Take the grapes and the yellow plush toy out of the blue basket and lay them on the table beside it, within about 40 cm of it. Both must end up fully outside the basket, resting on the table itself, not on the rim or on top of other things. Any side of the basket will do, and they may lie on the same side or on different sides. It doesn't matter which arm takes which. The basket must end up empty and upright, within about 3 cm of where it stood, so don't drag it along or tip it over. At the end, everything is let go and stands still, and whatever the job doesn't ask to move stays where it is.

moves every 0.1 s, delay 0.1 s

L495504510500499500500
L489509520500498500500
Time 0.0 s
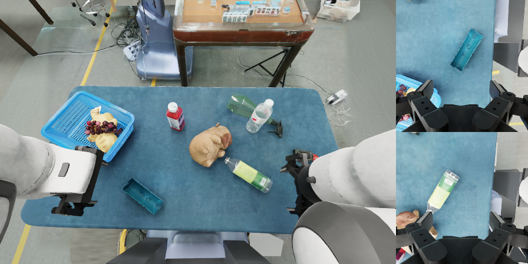C567 R551612254499600499498499400085e547527137 L428610259501600499495499400085e422526141

L479517540500495500500
L470525555499493501500
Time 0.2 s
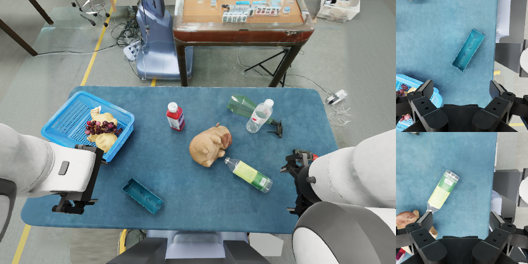C567 R551612254499600499498499400085e547527137 L427611262502600501496501400085e422525144

L463531567498491501500
L460536574497490502500
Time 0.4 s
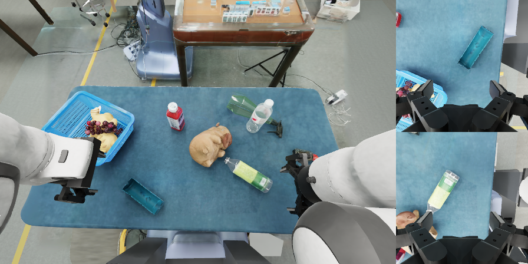C567 R551612254499600499498499400085e547527137 L423614269502600502501502400085e423522152

L459537578497489502500
L459538579497488502500
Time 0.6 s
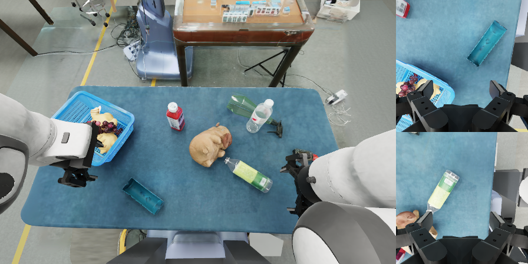C567 R551612254499600499498499400085e547527137 L417618279502600502506501400085e423519164

L460537579497487502500
L460536578498487502500
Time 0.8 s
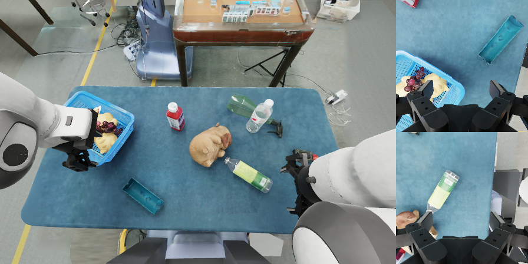C567 R551612254499600499498499400085e547527137 L412623289502600501512501401085e422518177

L463534574498488502500
L465532570499489502500
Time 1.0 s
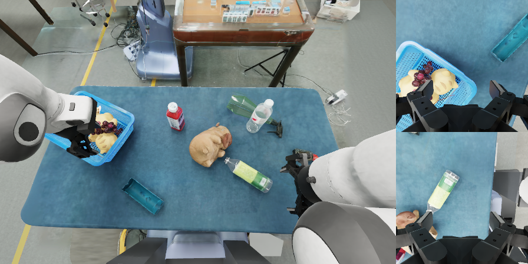C567 R551612254499600499498499400085e547527137 L406628299501600501517500402085e421519189

L470528562499491501500
L474525556499492501500
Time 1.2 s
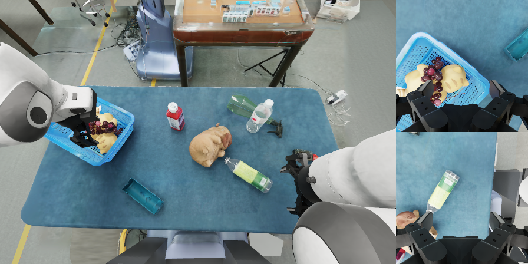C567 R551612254499600499498499400085e547527137 L402632307500600500522500402085e420522199

L479520548500493500500
L483517541500494500500
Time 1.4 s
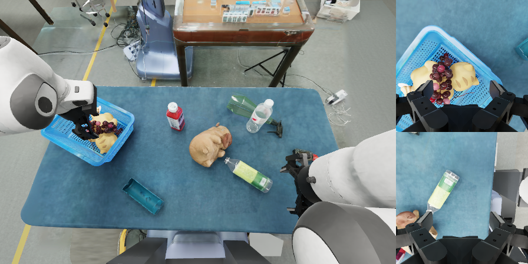C567 R551612254499600499498499400085e547527137 L399635314499600500524500403085e419524206

L488513532500495499500
L491510525500496499500
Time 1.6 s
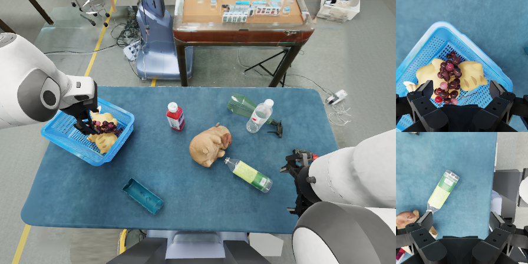C567 R551612254499600499498499400085e547527137 L397637318499600500526500403085e418526211

L494506517500497499500
L497504511
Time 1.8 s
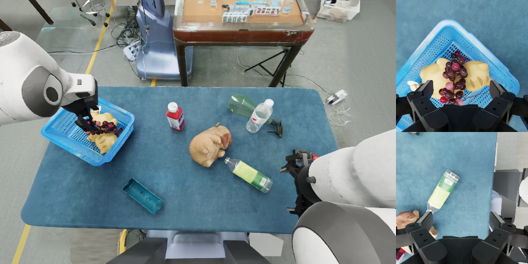C567 R551612254499600499498499400085e547527137 L396638321499600500526500404085e418527213

L498502507
L499502505
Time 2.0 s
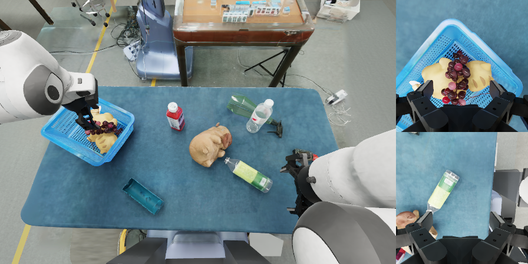C567 R551612254499600499498499400085e547527137 L395638321498600500526500404085e418527214

L499502504
L499502504
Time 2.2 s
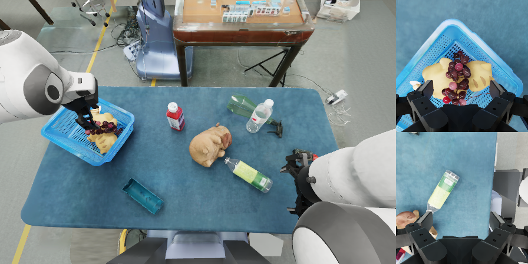C567 R551612254499600499498499400085e547527137 L395638322499600500527500404085e418528214

L499502503
L500502502
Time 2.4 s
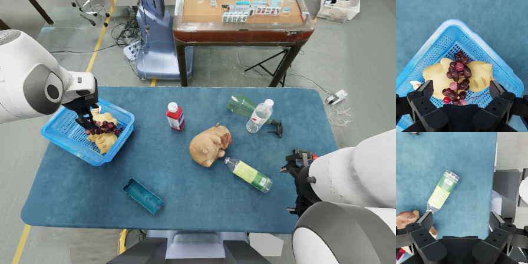C567 R551612254499600499498499400085e547527137 L395638322499600500528500404085e418528215

hold
hold
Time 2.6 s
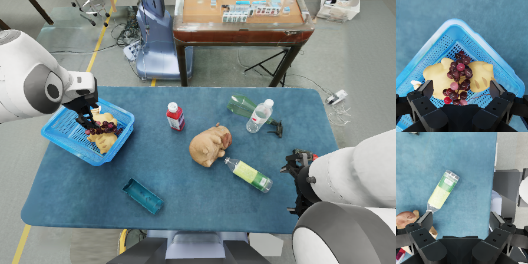C567 R551612254499600499498499400085e547527137 L395638323499600500528500404085e418528215

hold
L501498499
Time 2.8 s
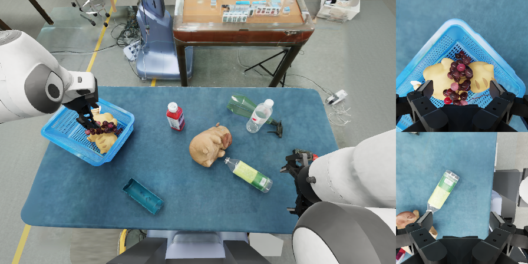C567 R551612254499600499498499400085e547527137 L395639323499600500529500404085e418528216

L501498499
hold
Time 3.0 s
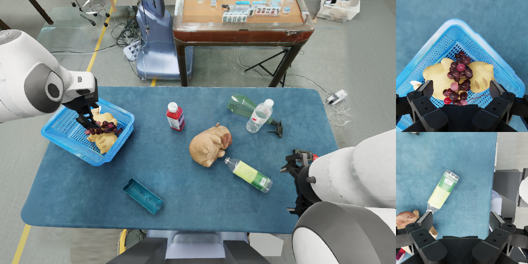C567 R551612254499600499498499400085e547527137 L395638323500600500529500404085e418528216

hold
hold
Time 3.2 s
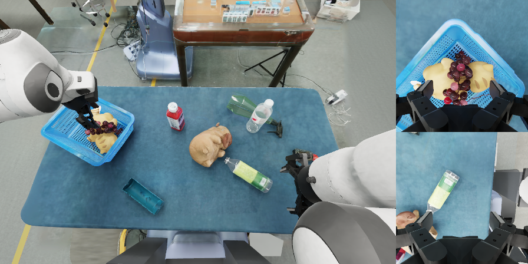C567 R551612254499600499498499400085e547527137 L395638323500600499528499404085e418528216

hold
L498514499
L495529500500499500500
L493543501
L493541502
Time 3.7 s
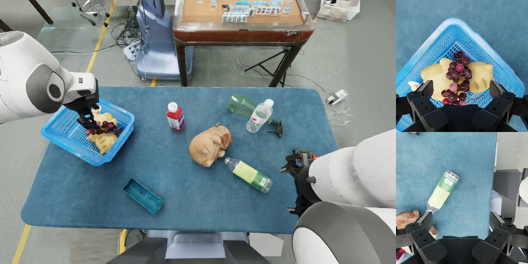C567 R551612254499600499498499400085e547527137 L394642322500600498529498404085e417530218

L495545503
L497546503503500500500
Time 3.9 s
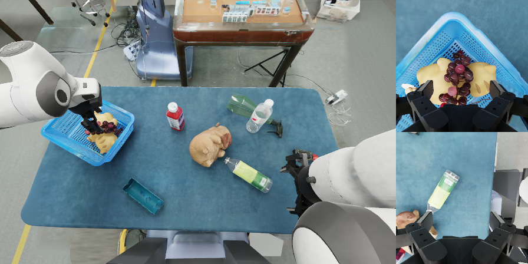C567 R551612254499600499498499400085e547527137 L394649322500600497530497405085e417532221

L498549502504500500500
L499540501503501500500
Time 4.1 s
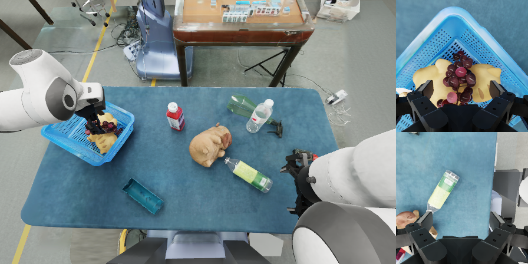C567 R551612254499600499498499400085e547527137 L393655323500600497531497405085e416534224

L498526501503501500500
L498512502503502500500
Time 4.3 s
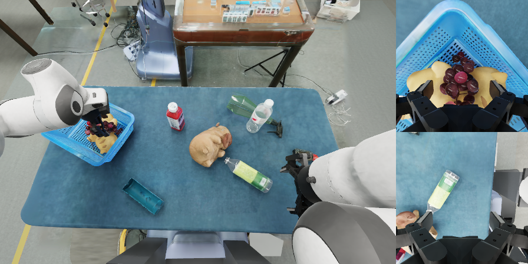C567 R551612254499600499498499400085e547527137 L394661322500600497531497405085e416535226

L498503502504502500460
L498500502504502501460
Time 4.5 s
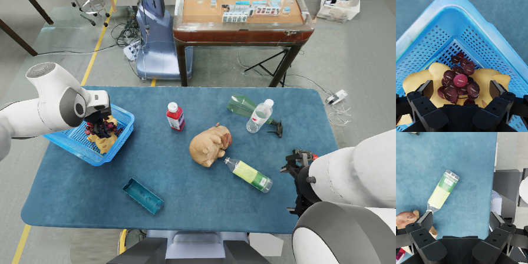C567 R551612254499600499498499400085e547527137 L393662322501600497532497405081e416536227

L498500502503502501460
L499500501503502501460
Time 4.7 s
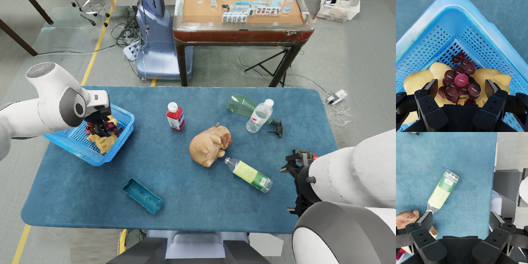C567 R551612254499600499498499400085e547527137 L393662323500600498531498405062e416536227

L499501499502502500460
L499501498502502500460
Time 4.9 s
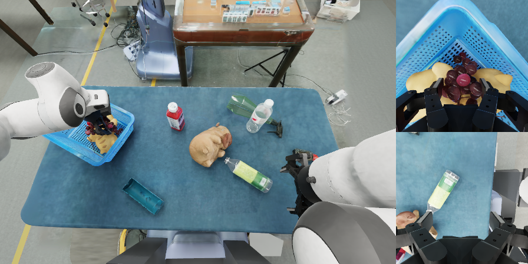C567 R551612254499600499498499400085e547527137 L393661323500600499531499405051e416536227

L500502498501501500460
L500501498501500500460
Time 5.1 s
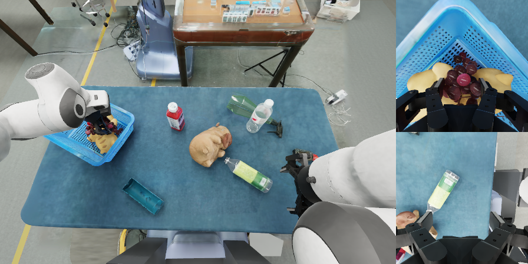C567 R551612254499600499498499400085e547527137 L393662323500600500530500404051e416536227

L500501498500500500460
hold
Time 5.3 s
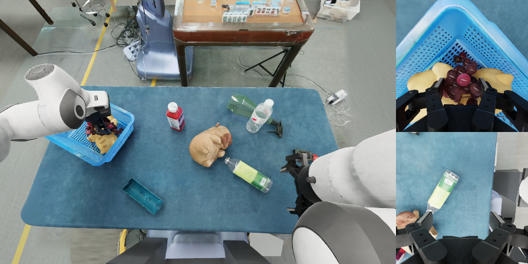C567 R551612254499600499498499400085e547527137 L393662323500600500530500404051e416535226

hold
hold
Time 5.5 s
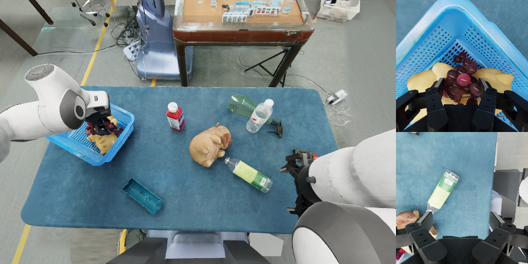C567 R551612254499600499498499400085e547527137 L393662323500600501530501404051e416535226

hold
L500483499
L500466499
L500443498
L500423498
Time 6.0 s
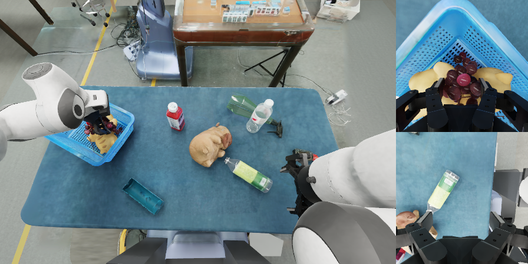C567 R551612254499600499498499400085e547527137 L393658323500600501530501405051e416533224

L500411498
L499406499
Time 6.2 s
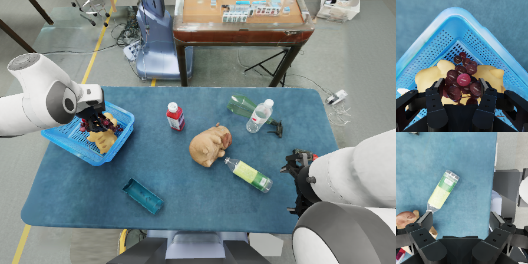C567 R551612254499600499498499400085e547527137 L394646323501600501530501405051e417530219

L497432499
L496459499
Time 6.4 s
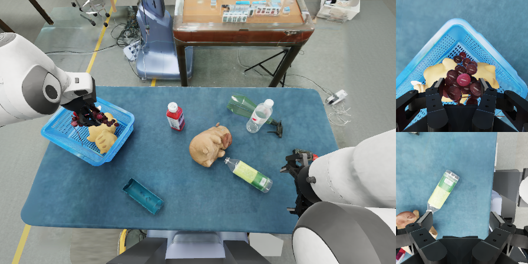C567 R551612254499600499498499400085e547527137 L394633323502600502529502404051e417527214

L495483499497500502490
L495496500497500503490
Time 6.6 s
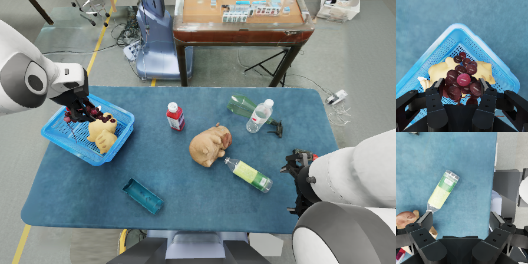C567 R551612254499600499498499400085e547527137 L394629323502600503530502404051e417526211

L495498501497500503490
L495497503498499502490
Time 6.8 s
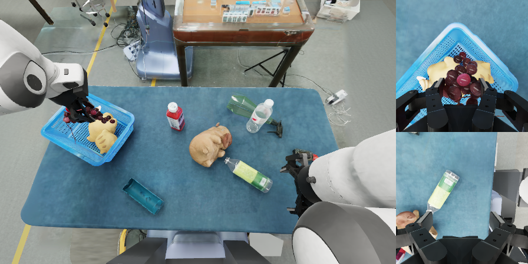C567 R551612254499600499498499400085e547527137 L394630322502600501529501404051e417526211

L497496504
L498497504
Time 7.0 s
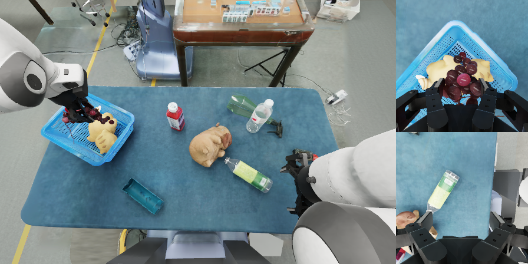C567 R551612254499600499498499400085e547527137 L393630322501600501529500404051e417526212

L500498503
L502499502
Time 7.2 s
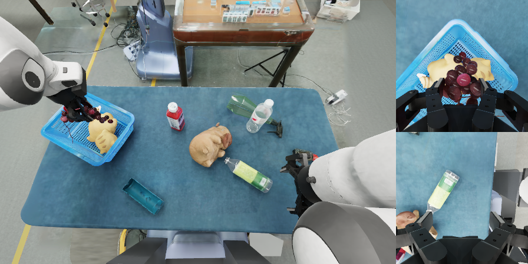C567 R551612254499600499498499400085e547527137 L392629323501600500530500405051e417527212

L502500500
hold
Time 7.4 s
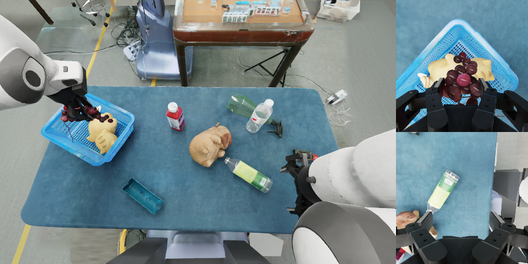C567 R551612254499600499498499400085e547527137 L393629323500600500530500405051e417527213

hold
hold
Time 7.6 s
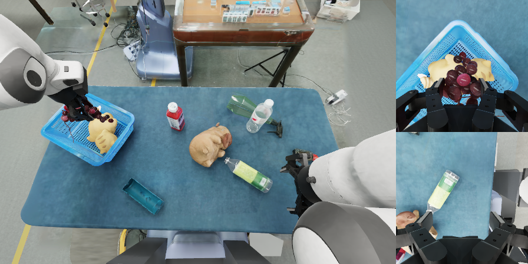C567 R551612254499600499498499400085e547527137 L393629323500600500530500405051e417527213

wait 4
L512502493499500498490
L523504488499500496490
L544508477497500491490
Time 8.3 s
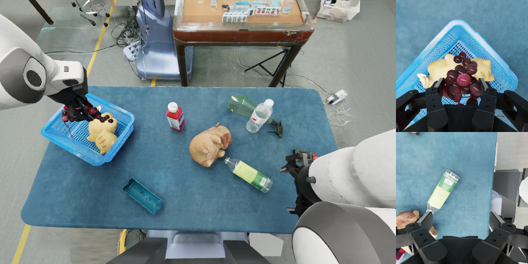C567 R551612254499600499498499400085e547527137 L394629322501600499530499405051e418527213

L561510468497499486490
L574510460496498480490
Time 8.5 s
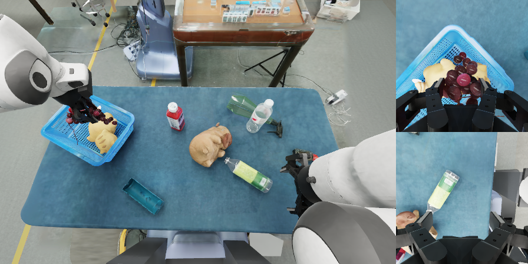C567 R551612254499600499498499400085e547527137 L401632320505600497530495405051e419526212

L578509456496497477490
L578508454496497475490
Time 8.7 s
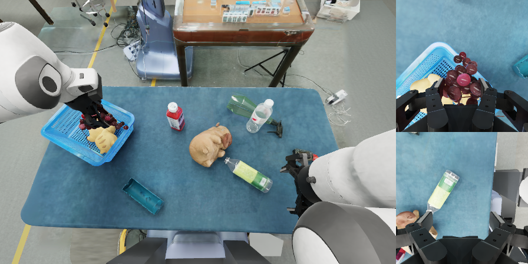C567 R551612254499600499498499400085e547527137 L413634315516599494531489406051e420525210

L577508453496498474490
L575510454496498474490
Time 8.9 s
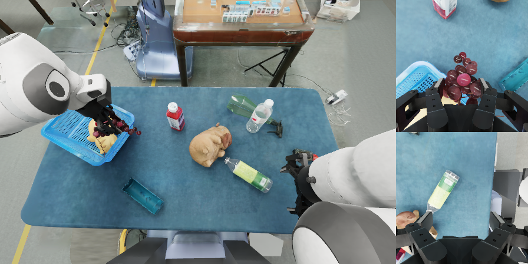C567 R551612254499600499498499400085e547527137 L424636309528596491531482407051e421524207

L574513454496498475490
L564529460497498476490
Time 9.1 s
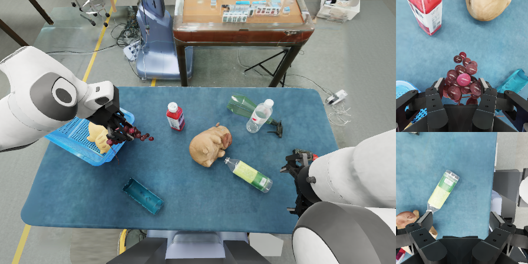C567 R551612254499600499498499400085e547527137 L436638303540591488529475408051e421524206

L554543466497498477490
L534556477498498480490
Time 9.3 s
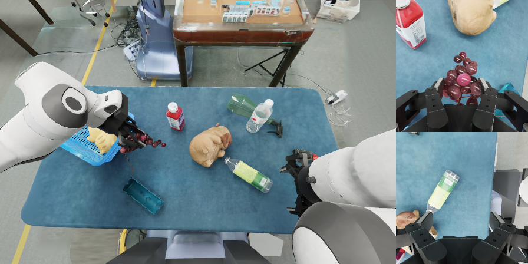C567 R551612254499600499498499400085e547527137 L445642297551585485526469409051e422524207

L517565489499497484490
L505565499501498490490
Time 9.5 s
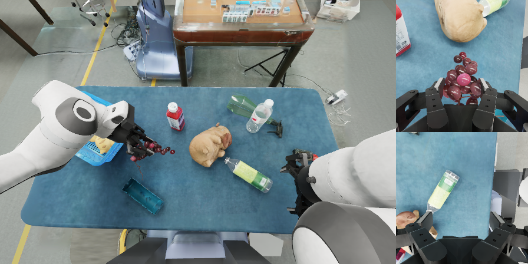C567 R551612254499600499498499400085e547527137 L450651293558580483524464410051e422526211

L500561504502498494490
L498550507503498497490
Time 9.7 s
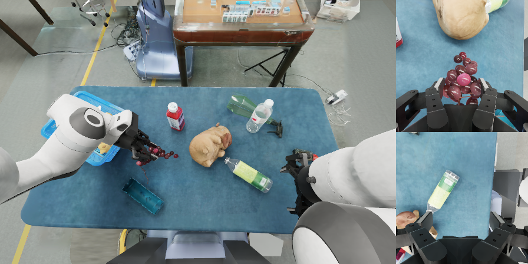C567 R551612254499600499498499400085e547527137 L450660292560578482523462410051e422529217

L499539510503498498490
L500527511504498498490
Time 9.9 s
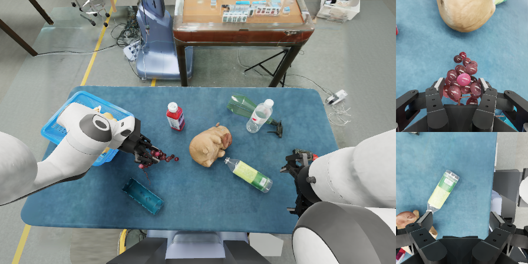C567 R551612254499600499498499400085e547527137 L449667291561577482523461411051e421531221

L501519512504498498490
L501511511504498498490
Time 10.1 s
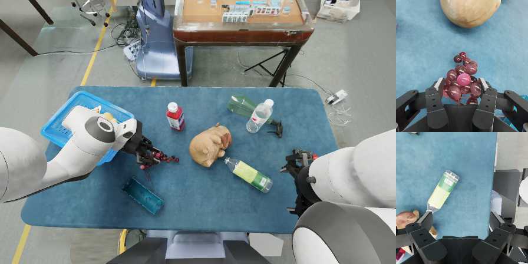C567 R551612254499600499498499400085e547527137 L449670291561577482523461411051e421533224

L500507510504498498490
L500504510504498498534
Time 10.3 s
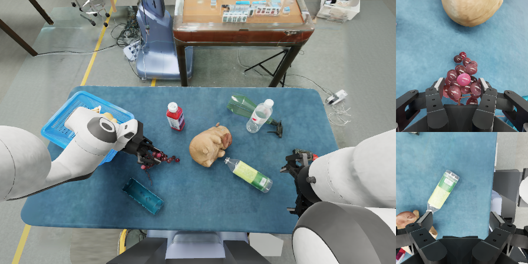C567 R551612254499600499498499400085e547527137 L450671292561577482523461411051e421534225

L500503509504498498534
L499503509504498498534
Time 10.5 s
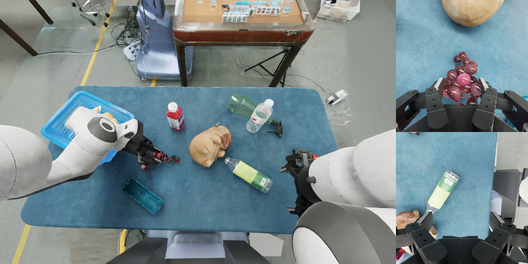C567 R551612254499600499498499400085e547527137 L450671292561577482522461411059e421534225

L500503508504498498526
L499504506503498499518
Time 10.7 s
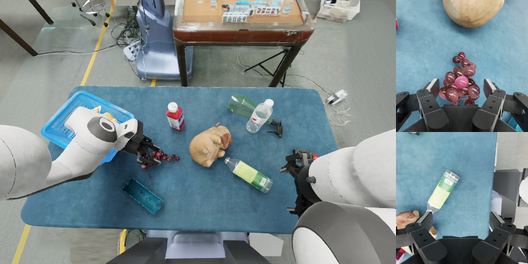C567 R551612254499600499498499400085e547527137 L450671293562577484523463410077e421534225

L499503504502499499509
L500502502
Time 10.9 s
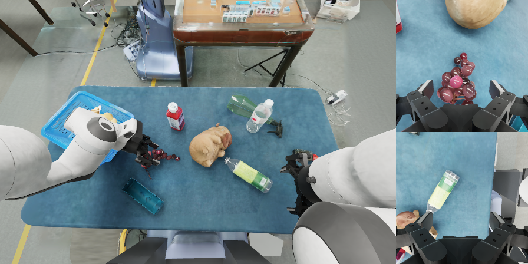C567 R551612254499600499498499400085e547527137 L449672294562577485523464410085e420534225

hold
hold
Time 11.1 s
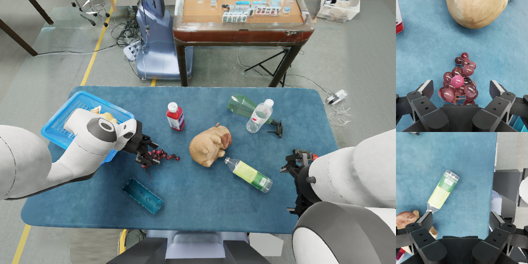C567 R551612254499600499498499400085e547527137 L449672294563577486523464410085e420534226

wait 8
L494488500
L488476502
L484451502502506503500
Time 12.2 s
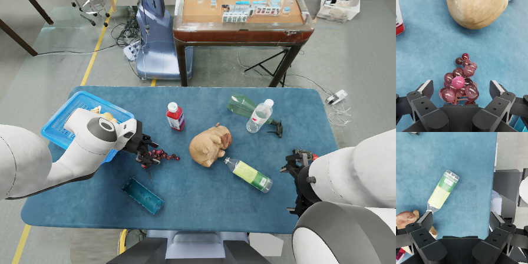C567 R551612254499600499498499400085e547527137 L449671295563577487524465409085e420534225

L483429499504513505500
L476419499508524509500
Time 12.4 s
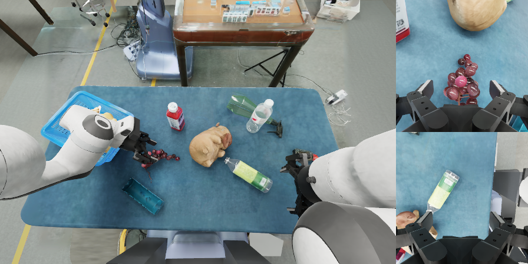C567 R551612254499600499498499400085e547527137 L447665297561578486520468407085e420532221

L469417500512531512500
L454441504514536514500
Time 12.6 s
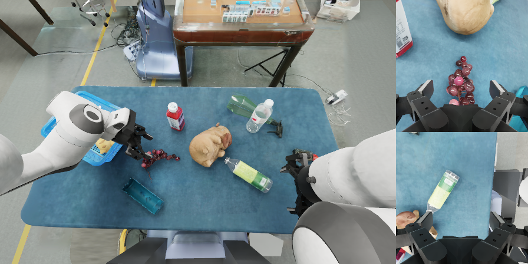C567 R551612254499600499498499400085e547527137 L443652299555582483508475403085e420528215

L441466507515539514500
L434490510514540514500
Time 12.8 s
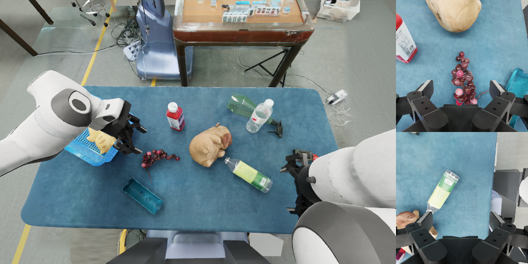C567 R551612254499600499498499400085e547527137 L436644301544588483491485401085e420526211

L431505512513541514500
L430511514513541515500
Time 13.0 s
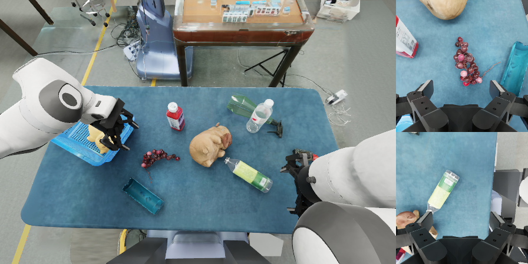C567 R551612254499600499498499400085e547527137 L426643303535592482472492404085e420526211

L430513519514541515500
L430513522515540515500
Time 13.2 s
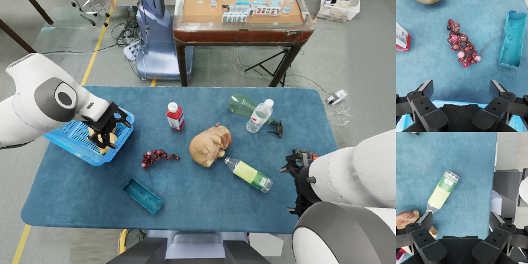C567 R551612254499600499498499400085e547527137 L416645306524596484453497412085e419526212

L430512523515540515500
L434510521513535514500
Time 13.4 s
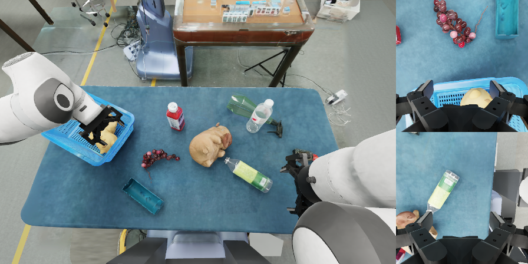C567 R551612254499600499498499400085e547527137 L406647310515598489437501422085e417527214

L439509518511531512500
L448507515508524510500
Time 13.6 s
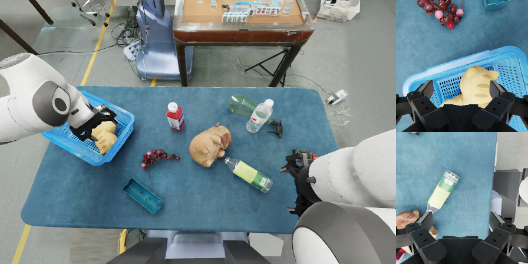C567 R551612254499600499498499400085e547527137 L397648313508600494425502434085e416528215

L456506512506519508500
L467505509504513506500
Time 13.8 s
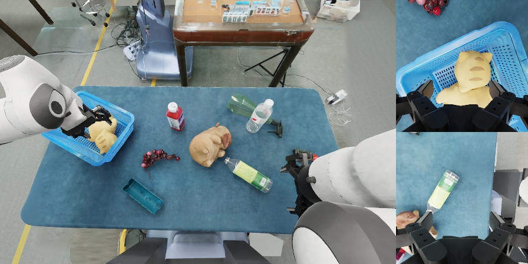C567 R551612254499600499498499400085e547527137 L391649315504600498419502442085e415528216

L475503507502509505500
L483502505501506504500
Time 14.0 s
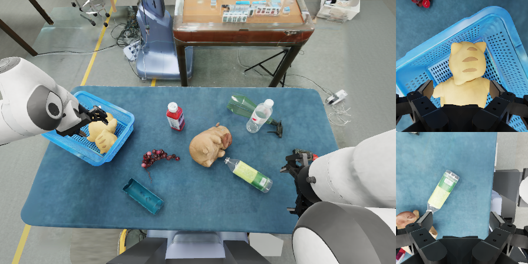C567 R551612254499600499498499400085e547527137 L388650316503600500416502446085e414529216

L488501503500504504500
L491500502500502503500
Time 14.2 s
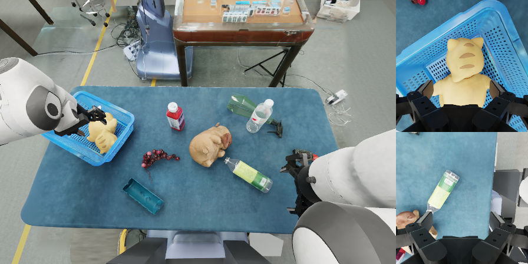C567 R551612254499600499498499400085e547527137 L387650316502600500415502447085e414529217

L492500501500502503500
L492500500500502503500
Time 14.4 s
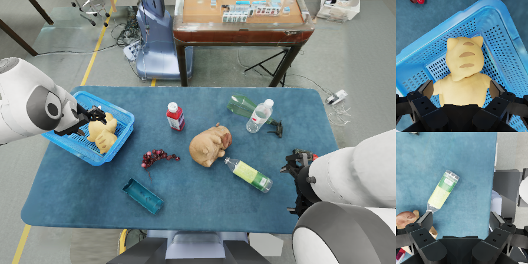C567 R551612254499600499498499400085e547527137 L387650317502600500415502448085e414529217

L492500500499501503500
L493500499
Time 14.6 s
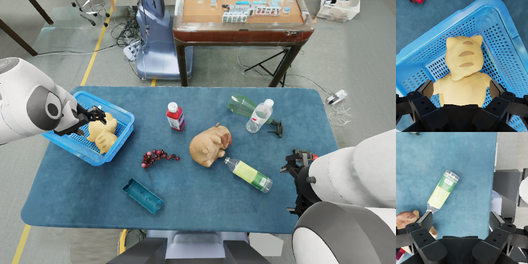C567 R551612254499600499498499400085e547527137 L386650317501600500414501449085e414529217

L495500500
L498500500
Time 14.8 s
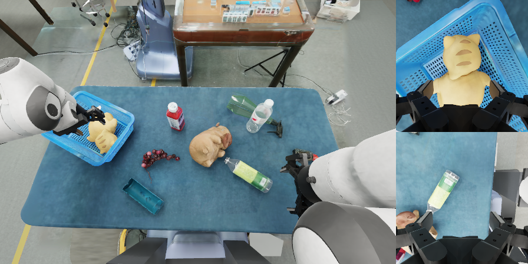C567 R551612254499600499498499400085e547527137 L385650317500600500414500449085e414529217

hold
hold
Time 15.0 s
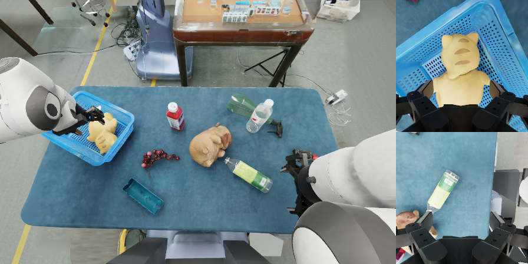C567 R551612254499600499498499400085e547527137 L384650317499600500414499449085e414529217

hold
hold
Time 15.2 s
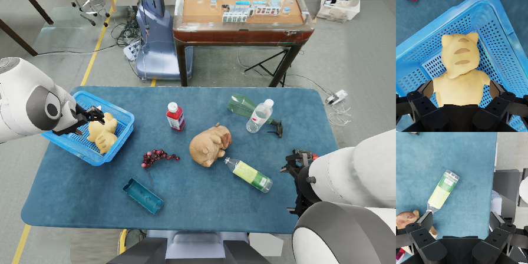C567 R551612255499600499498499400085e547527137 L384650317499600500414499449085e414530217

hold
L502499499
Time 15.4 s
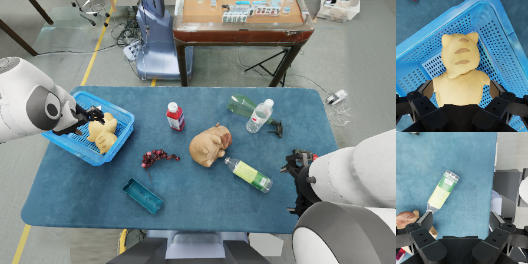C567 R551612255499600499498499400085e547527137 L384650317499600500414499448085e414530217

L502499499
L502499499
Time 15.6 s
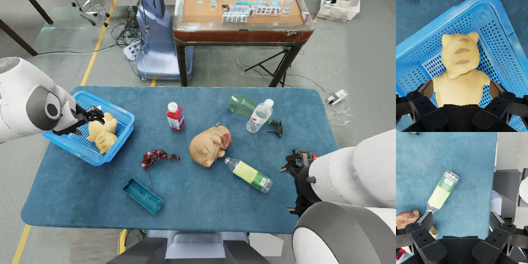C567 R551612255499600499498499400085e547527137 L384650317499600500414499448085e414530217

hold
hold
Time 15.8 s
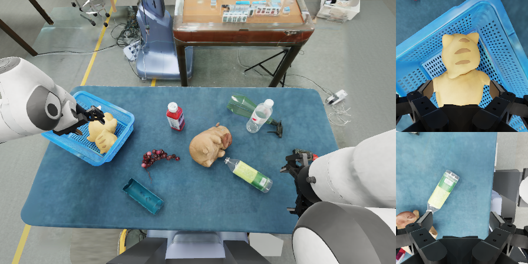C567 R551612255499600499498499400085e547527137 L385650317499600500414499448085e414530217

hold
hold
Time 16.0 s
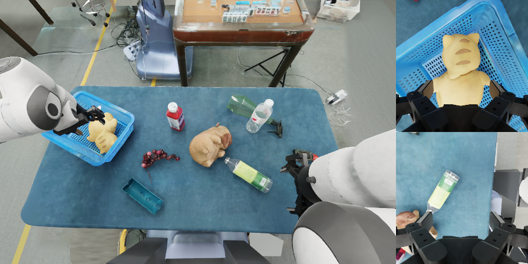C567 R551612255499600499498499400085e547527137 L385650317499600500414499448085e414530217

hold
L500515499
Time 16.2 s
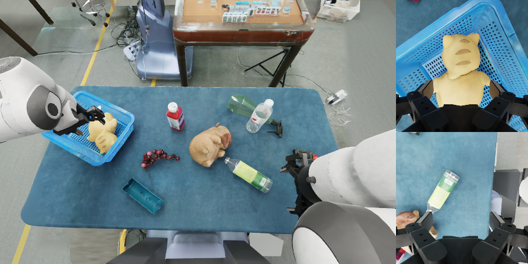C567 R551612255499600499498499400085e547527137 L385650317499600499414499448085e414530218

L500530499500501499500
L500534500
L500544501
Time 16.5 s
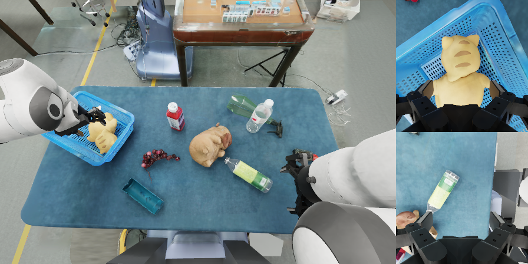C567 R551612255499600499498499400085e547527137 L385654316500600497414498448085e413531219

L500548503503502499500
L501542503503502499500
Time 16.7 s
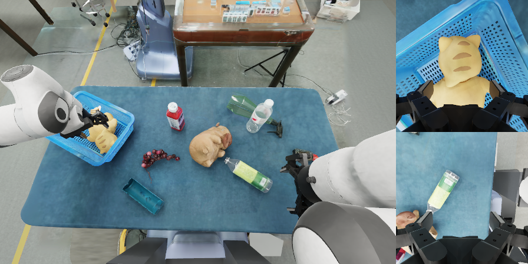C567 R551612255499600499498499400085e547527137 L385660316499600497414498448085e413533223

L501545503504502499500
L502546502504502499500
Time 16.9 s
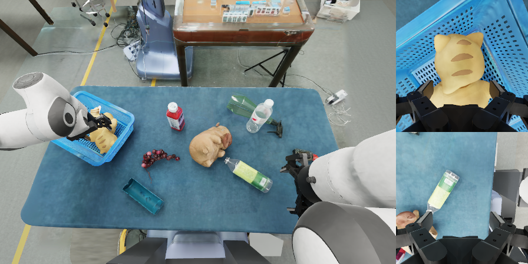C567 R551612255499600499498499400085e547527137 L385667316499600497414497449085e412536226

L502540502504501499500
L502528502503501499500
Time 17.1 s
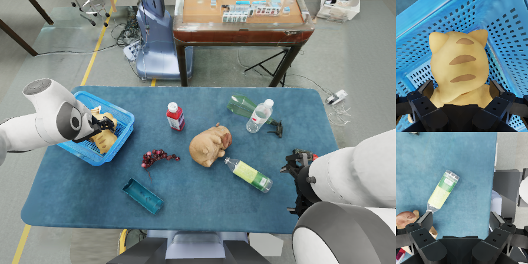C567 R551612255499600499498499400085e547527137 L385673316499600497414497449085e412538229

L501515502503501498500
L501505503504501498460
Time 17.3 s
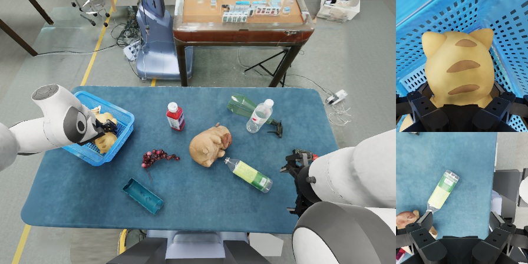C567 R551612255499600499498499400085e547527137 L385677315499600496414497449085e411539230

L501500505504501498460
L501500505504501498460
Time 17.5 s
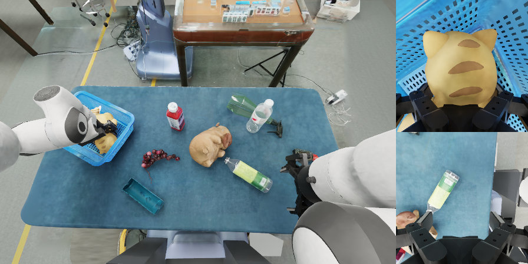C567 R551612255499600499498499400085e547527137 L385677315499600496414497449072e411540231

L501500504504501498460
L501501503504501498460
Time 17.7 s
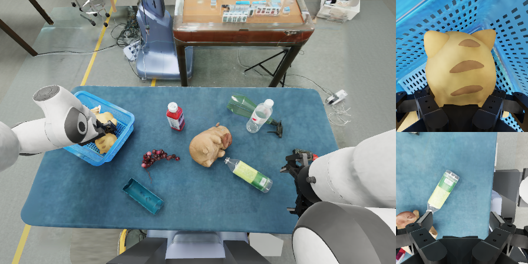C567 R551612255499600499498499400085e547527137 L385676316499600498414498449063e411540231

L501501501503500499460
L501502499501500499460
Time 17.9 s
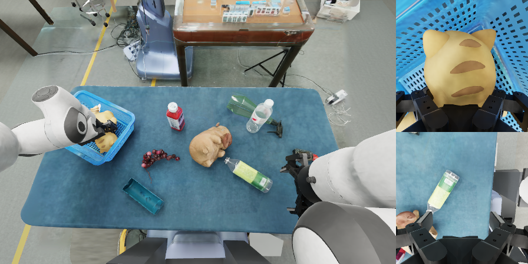C567 R551612255499600499498499400085e547527137 L385676317500600499414499450063e411540231

L501501498500500500460
L501500498
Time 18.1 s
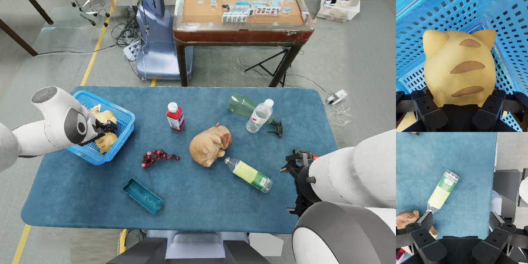C567 R551612255499600499498499400085e547527137 L385677317500600500414500450063e411540230

L501500498
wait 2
L501487499
L500473499
L500454499
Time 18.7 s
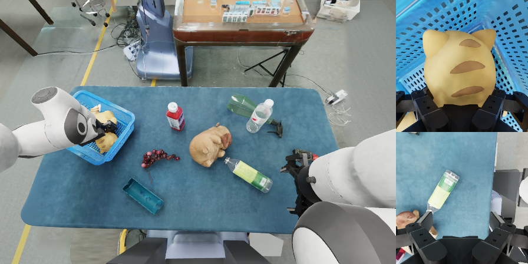C567 R551612255499600499498499400085e547527137 L385676317500600500413500450063e411539230

L501437497
L501425496
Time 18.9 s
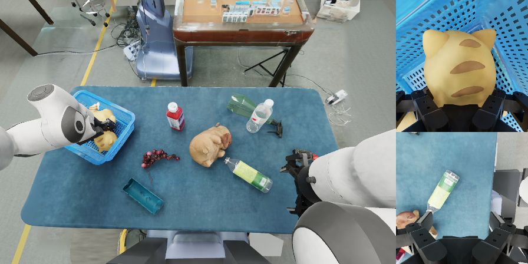C567 R551612255499600499498499400085e547527137 L385670318500600501413501450063e411537227

L500421494
L500421494
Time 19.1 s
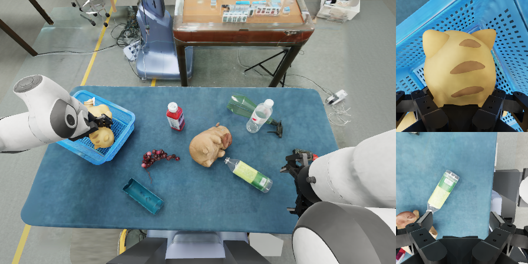C567 R551612255499600499498499400085e547527137 L385659318501600502413501450063e412533222

L499424493
L498446494
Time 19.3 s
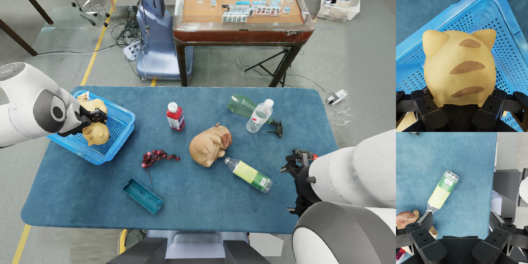C567 R551612255499600499498499400085e547527137 L386649318501600502413502450063e414529216

L496467495
L496485496497500501490
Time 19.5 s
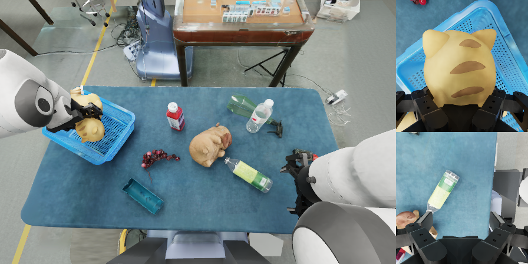C567 R551612255499600499498499400085e547527137 L386641317501600503413503450063e414527213

L495495496497499501490
L495497497497499501490
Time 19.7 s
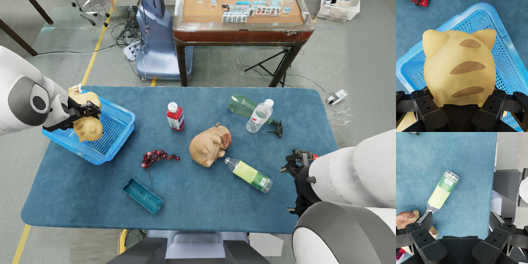C567 R551612255499600499498499400085e547527137 L386641317501600503413503450063e415527212

L495497497497499502490
L495496498497499502490
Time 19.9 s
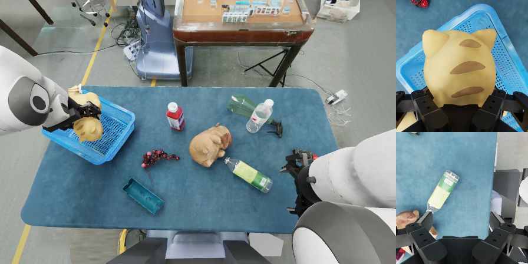C567 R551612255499600499498499400085e547527137 L386641317502600502413502450063e415527212

L495496500
L496496502
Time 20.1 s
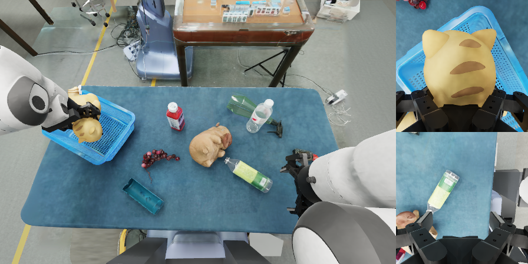C567 R551612255499600499498499400085e547527137 L386641316501600500413501450063e414527212

L498498503
L500500502
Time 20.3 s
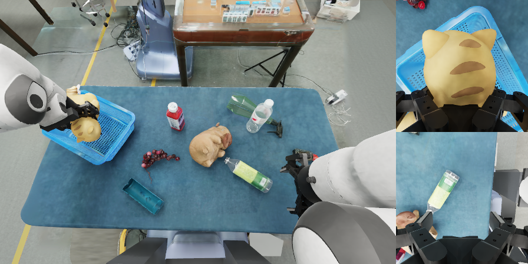C567 R551612255499600499498499400085e547527137 L385640316500600500414500450063e414527212

L501501501
L501502501
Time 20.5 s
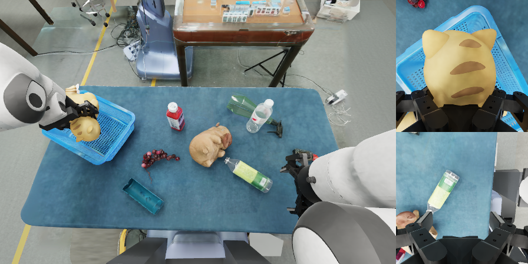C567 R551612255499600499498499400085e547527137 L385640316500600500414500449063e414527212

L501502501
hold
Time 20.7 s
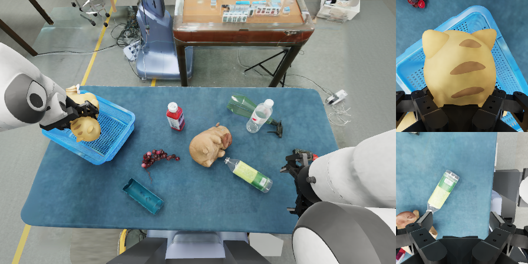C567 R551612255499600499498499400085e547527137 L385640316500600499414500449063e414527212

hold
hold
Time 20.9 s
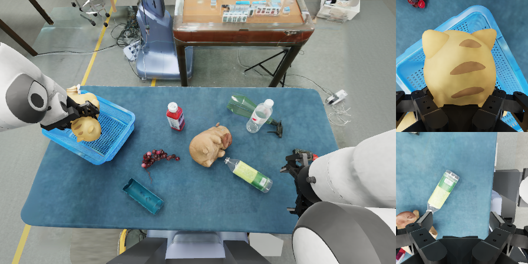C567 R551612255499600499498499400085e547527137 L385640317500600499414500449063e414527213

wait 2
L496499488
L492500475500498500490
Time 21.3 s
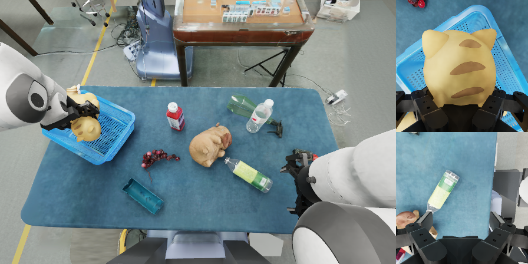C567 R551612255499600499498499400085e547527137 L385640317500600499414499449063e414527213

L485500452500495500490
L480499431501493500490
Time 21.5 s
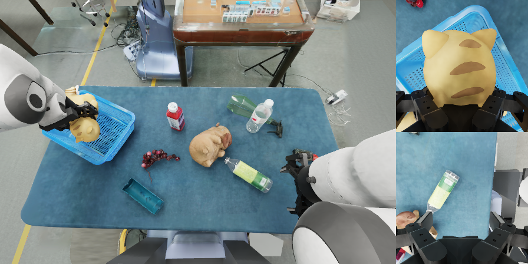C567 R551612255499600499498499400085e547527137 L383641314500600498415499448063e414526211

L476497416502490500490
L475495409503488500490
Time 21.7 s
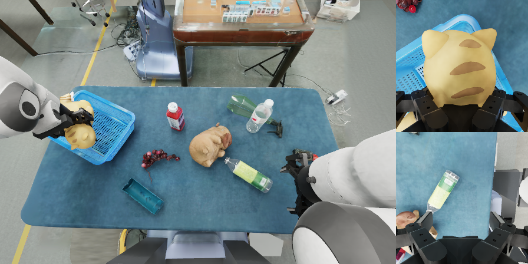C567 R551612255499600499498499400085e547527137 L378642304500600496417498444063e414524206

L476495406503487501490
L478496407504486501490
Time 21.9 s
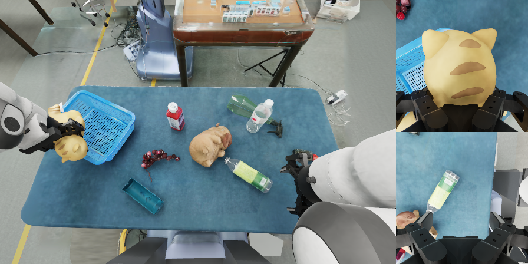C567 R551612255499600499498499400085e547527137 L373641291500600495421497438063e415522198

L481501409504486501490
L482507411504487501490
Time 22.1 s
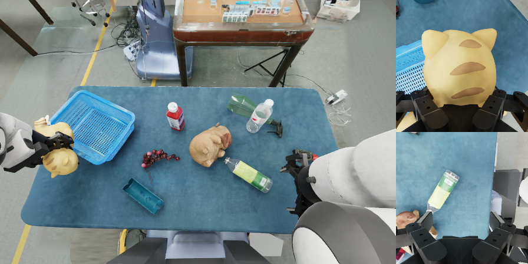C567 R551612255499600499498499400085e547527137 L368641279500600495426497433063e415520190

L487529425504487502490
L492549439504488502490
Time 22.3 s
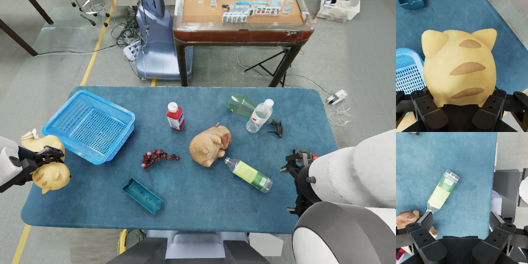C567 R551612255499600499498499400085e547527137 L364643267500600495431497428063e416519183

L500564462504490502490
L504572479503492501490
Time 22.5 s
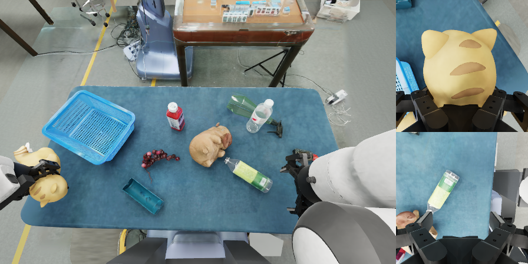C567 R551612255499600499498499400085e547527137 L363650259500600497435498424063e416519182

L505569491502495501490
L504565497501497500490
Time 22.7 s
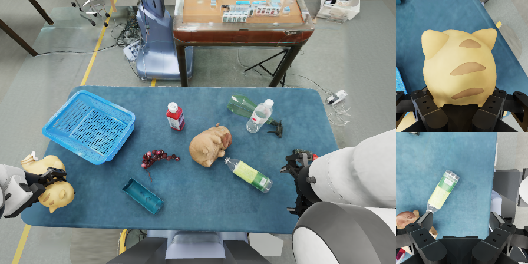C567 R551612255499600499498499400085e547527137 L363660257499600498437498422063e413520188

L503555500
L503547501
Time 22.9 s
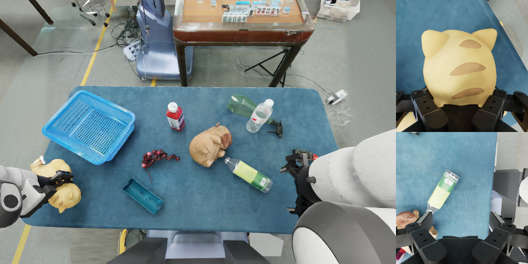C567 R551612255499600499498499400085e547527137 L363668257499600497439497421063e411521195

L503534502
L501524503
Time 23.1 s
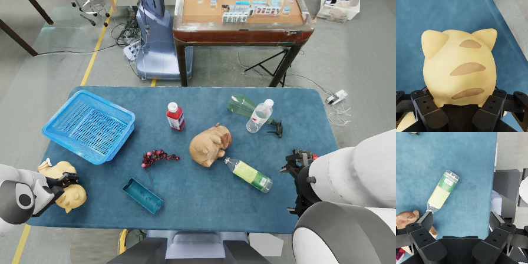C567 R551612255499600499498499400085e547527137 L364674256500600496439497421062e409523201

L500514504
L500508503503500500490
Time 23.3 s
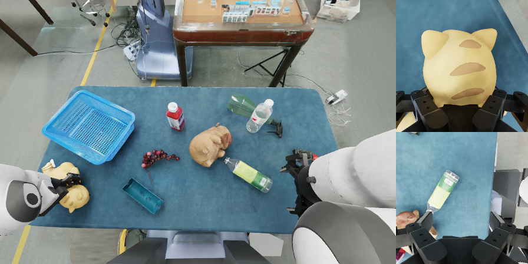C567 R551612255499600499498499400085e547527137 L364676257500600496439497421062e408524203

L501504503503500500523
L501503502503500500523
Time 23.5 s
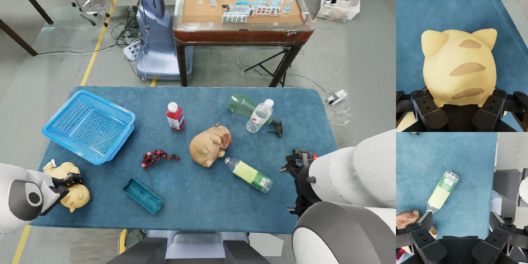C567 R551612255499600499498499400085e547527137 L364677257500600496439497421062e407525204

L502503501503501500523
L502504501503501500515
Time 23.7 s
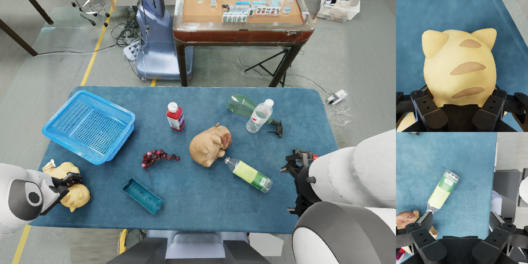C567 R551612255499600499498499400085e547527137 L363677258500600497439497421079e407525204

L502504499502500500507
L502504496
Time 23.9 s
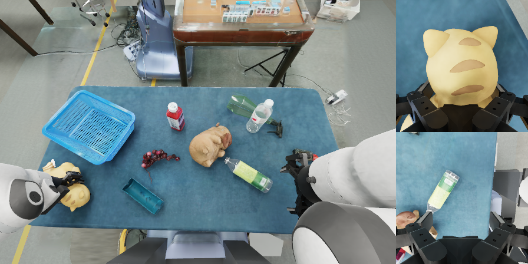C567 R551612255499600499498499400085e547527137 L364677258499600498439498421085e407525205

L501503495
L501501496
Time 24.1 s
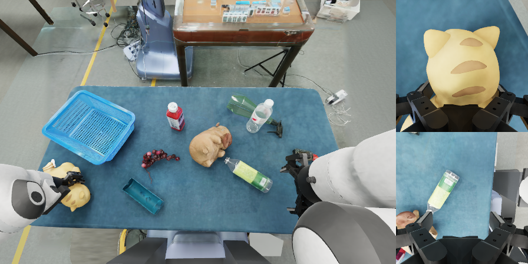C567 R551612255499600499498499400085e547527137 L364678258499600498439498421085e407525205

L501500497
L501499498
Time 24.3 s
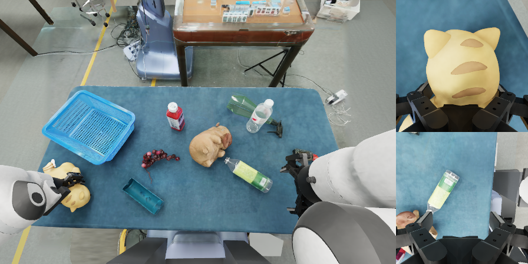C567 R551612255499600499498499400085e547527137 L364678257499600498439498421085e407525205

hold
hold
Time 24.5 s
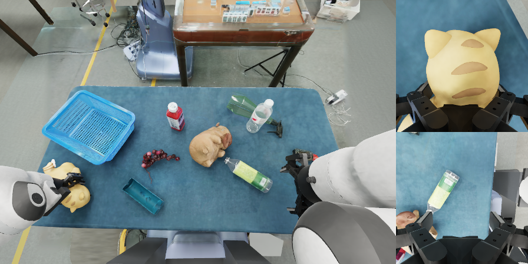C567 R551612255499600499498499400085e547527137 L364678257500600499439499421085e407525205

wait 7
L500487500
L500475500
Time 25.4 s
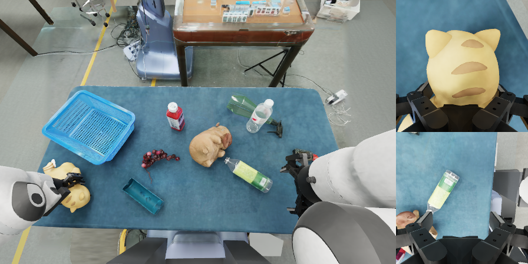C567 R551612255499600499498499400085e547527137 L364677257499600499439499421085e407525204

L500457499
L501442497
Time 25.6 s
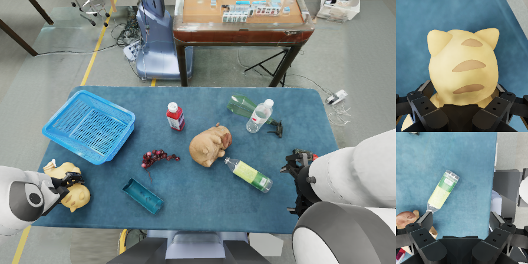C567 R551612255499600499498499400085e547527137 L364674258499600500438499421085e409523200

L501430496
L501423495
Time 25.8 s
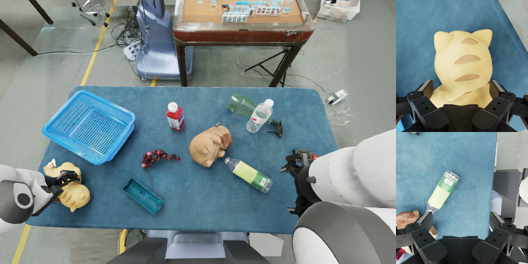C567 R551612255499600499498499400085e547527137 L364665258500600500438500421085e412521192

L501421494
L499421494
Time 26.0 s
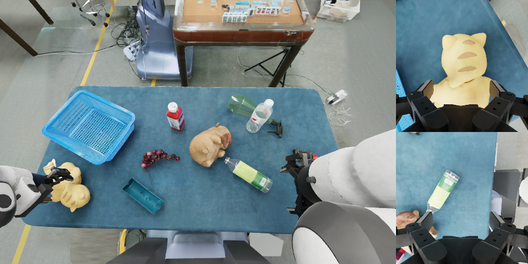C567 R551612255499600499498499400085e547527137 L365654259500600500438500422085e416519182

L498443494
L497466495
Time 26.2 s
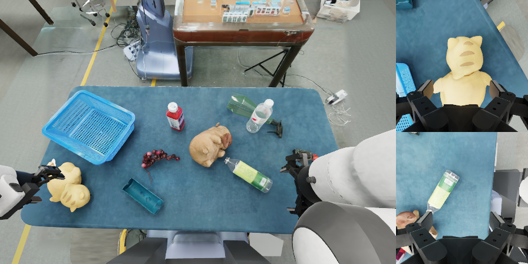C567 R551612255499600499498499400085e547527137 L365643258500600502438501422085e419518174

L496487494497499501500
L496499495496499501500
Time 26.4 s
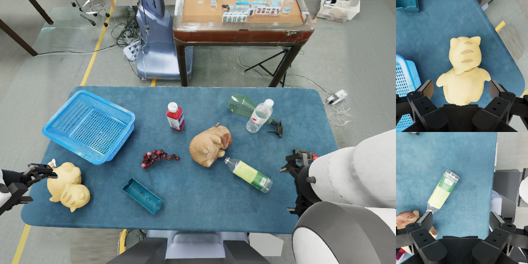C567 R551612255499600499498499400085e547527137 L365639258500600503438502422085e421519170

L495503495495499501500
L496503495495498501500
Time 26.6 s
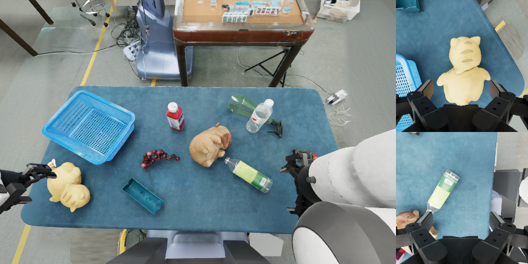C567 R551612255499600499498499400085e547527137 L365639258500600502438501422085e421519169

L496502497496498500500
L496501500
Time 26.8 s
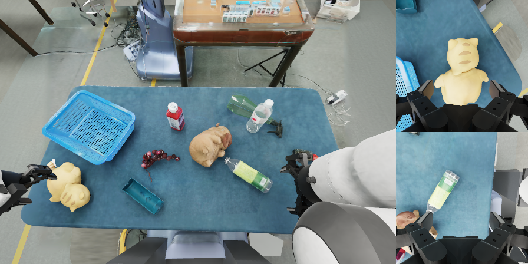C567 R551612255499600499498499400085e547527137 L365640257500600500439500421085e421519170

L496499502
L496499502
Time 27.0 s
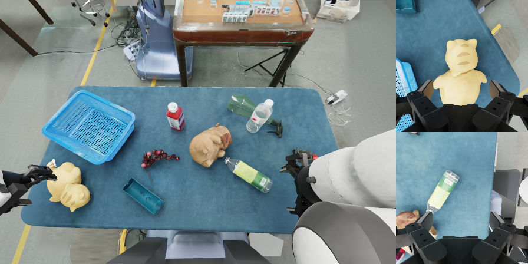C567 R551612255499600499498499400085e547527137 L365640257500600499439499421085e420519170

L498499502
hold
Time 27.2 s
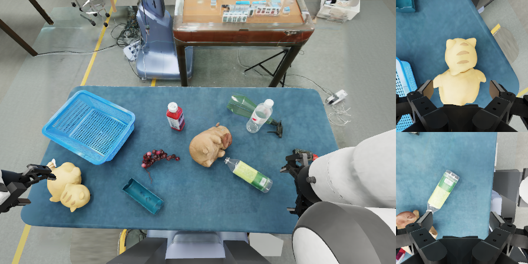C567 R551612255499600499498499400085e547527137 L364640257500600498439498421085e420518171

hold
hold
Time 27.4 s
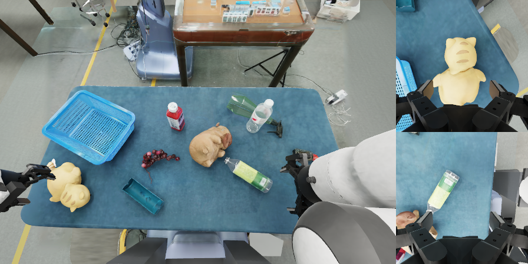C567 R551612255499600499498499400085e547527137 L364640257500600498439498421085e420518171

hold
hold
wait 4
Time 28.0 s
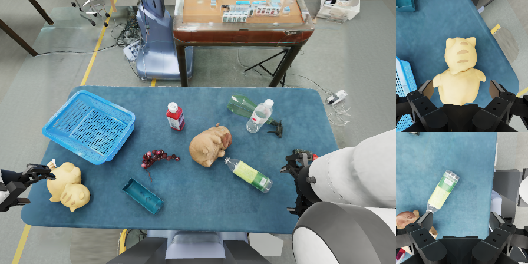C567 R551612255499600499498499400085e547527137 L364640257500600498439498421085e420518171

hold
hold
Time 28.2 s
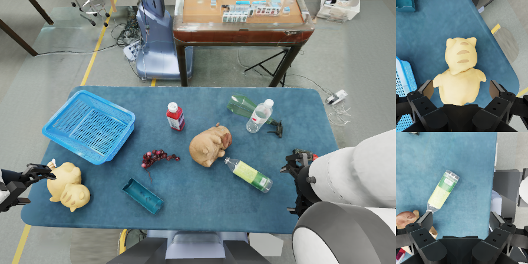C567 R551612255499600499498499400085e547527137 L364640257500600498439498421085e420518171

hold
hold
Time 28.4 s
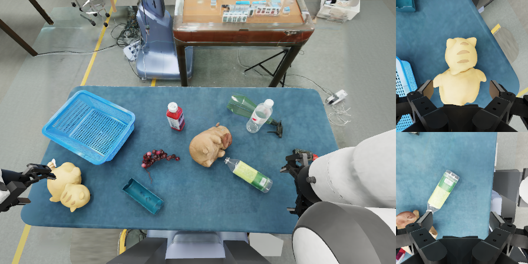C567 R551612255499600499498499400085e547527137 L364640257500600498439498421085e420518171

hold
hold
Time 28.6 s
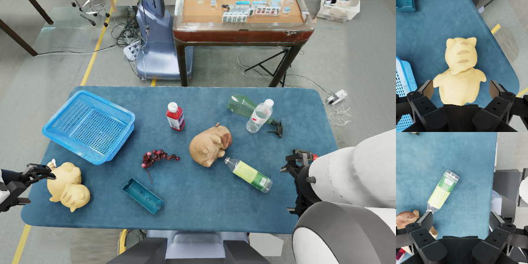C567 R551612255499600499498499400085e547527137 L364640257500600498439498421085e420518171

hold
hold
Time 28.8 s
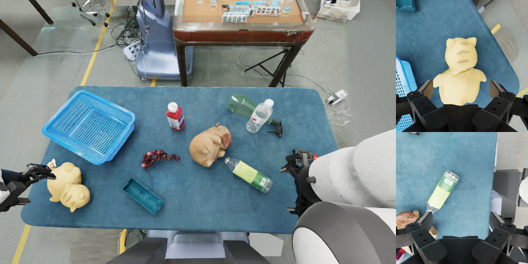C567 R551612255499600499498499400085e547527137 L364640257500600498439498421085e420518171

hold
hold
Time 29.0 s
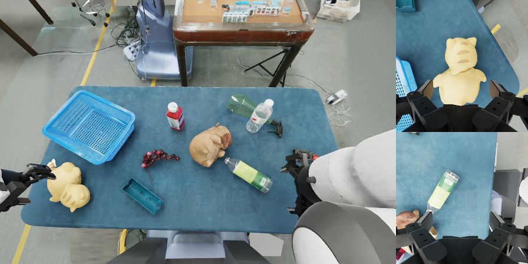C567 R551612255499600499498499400085e547527137 L364640257500600498439498421085e420518171

done
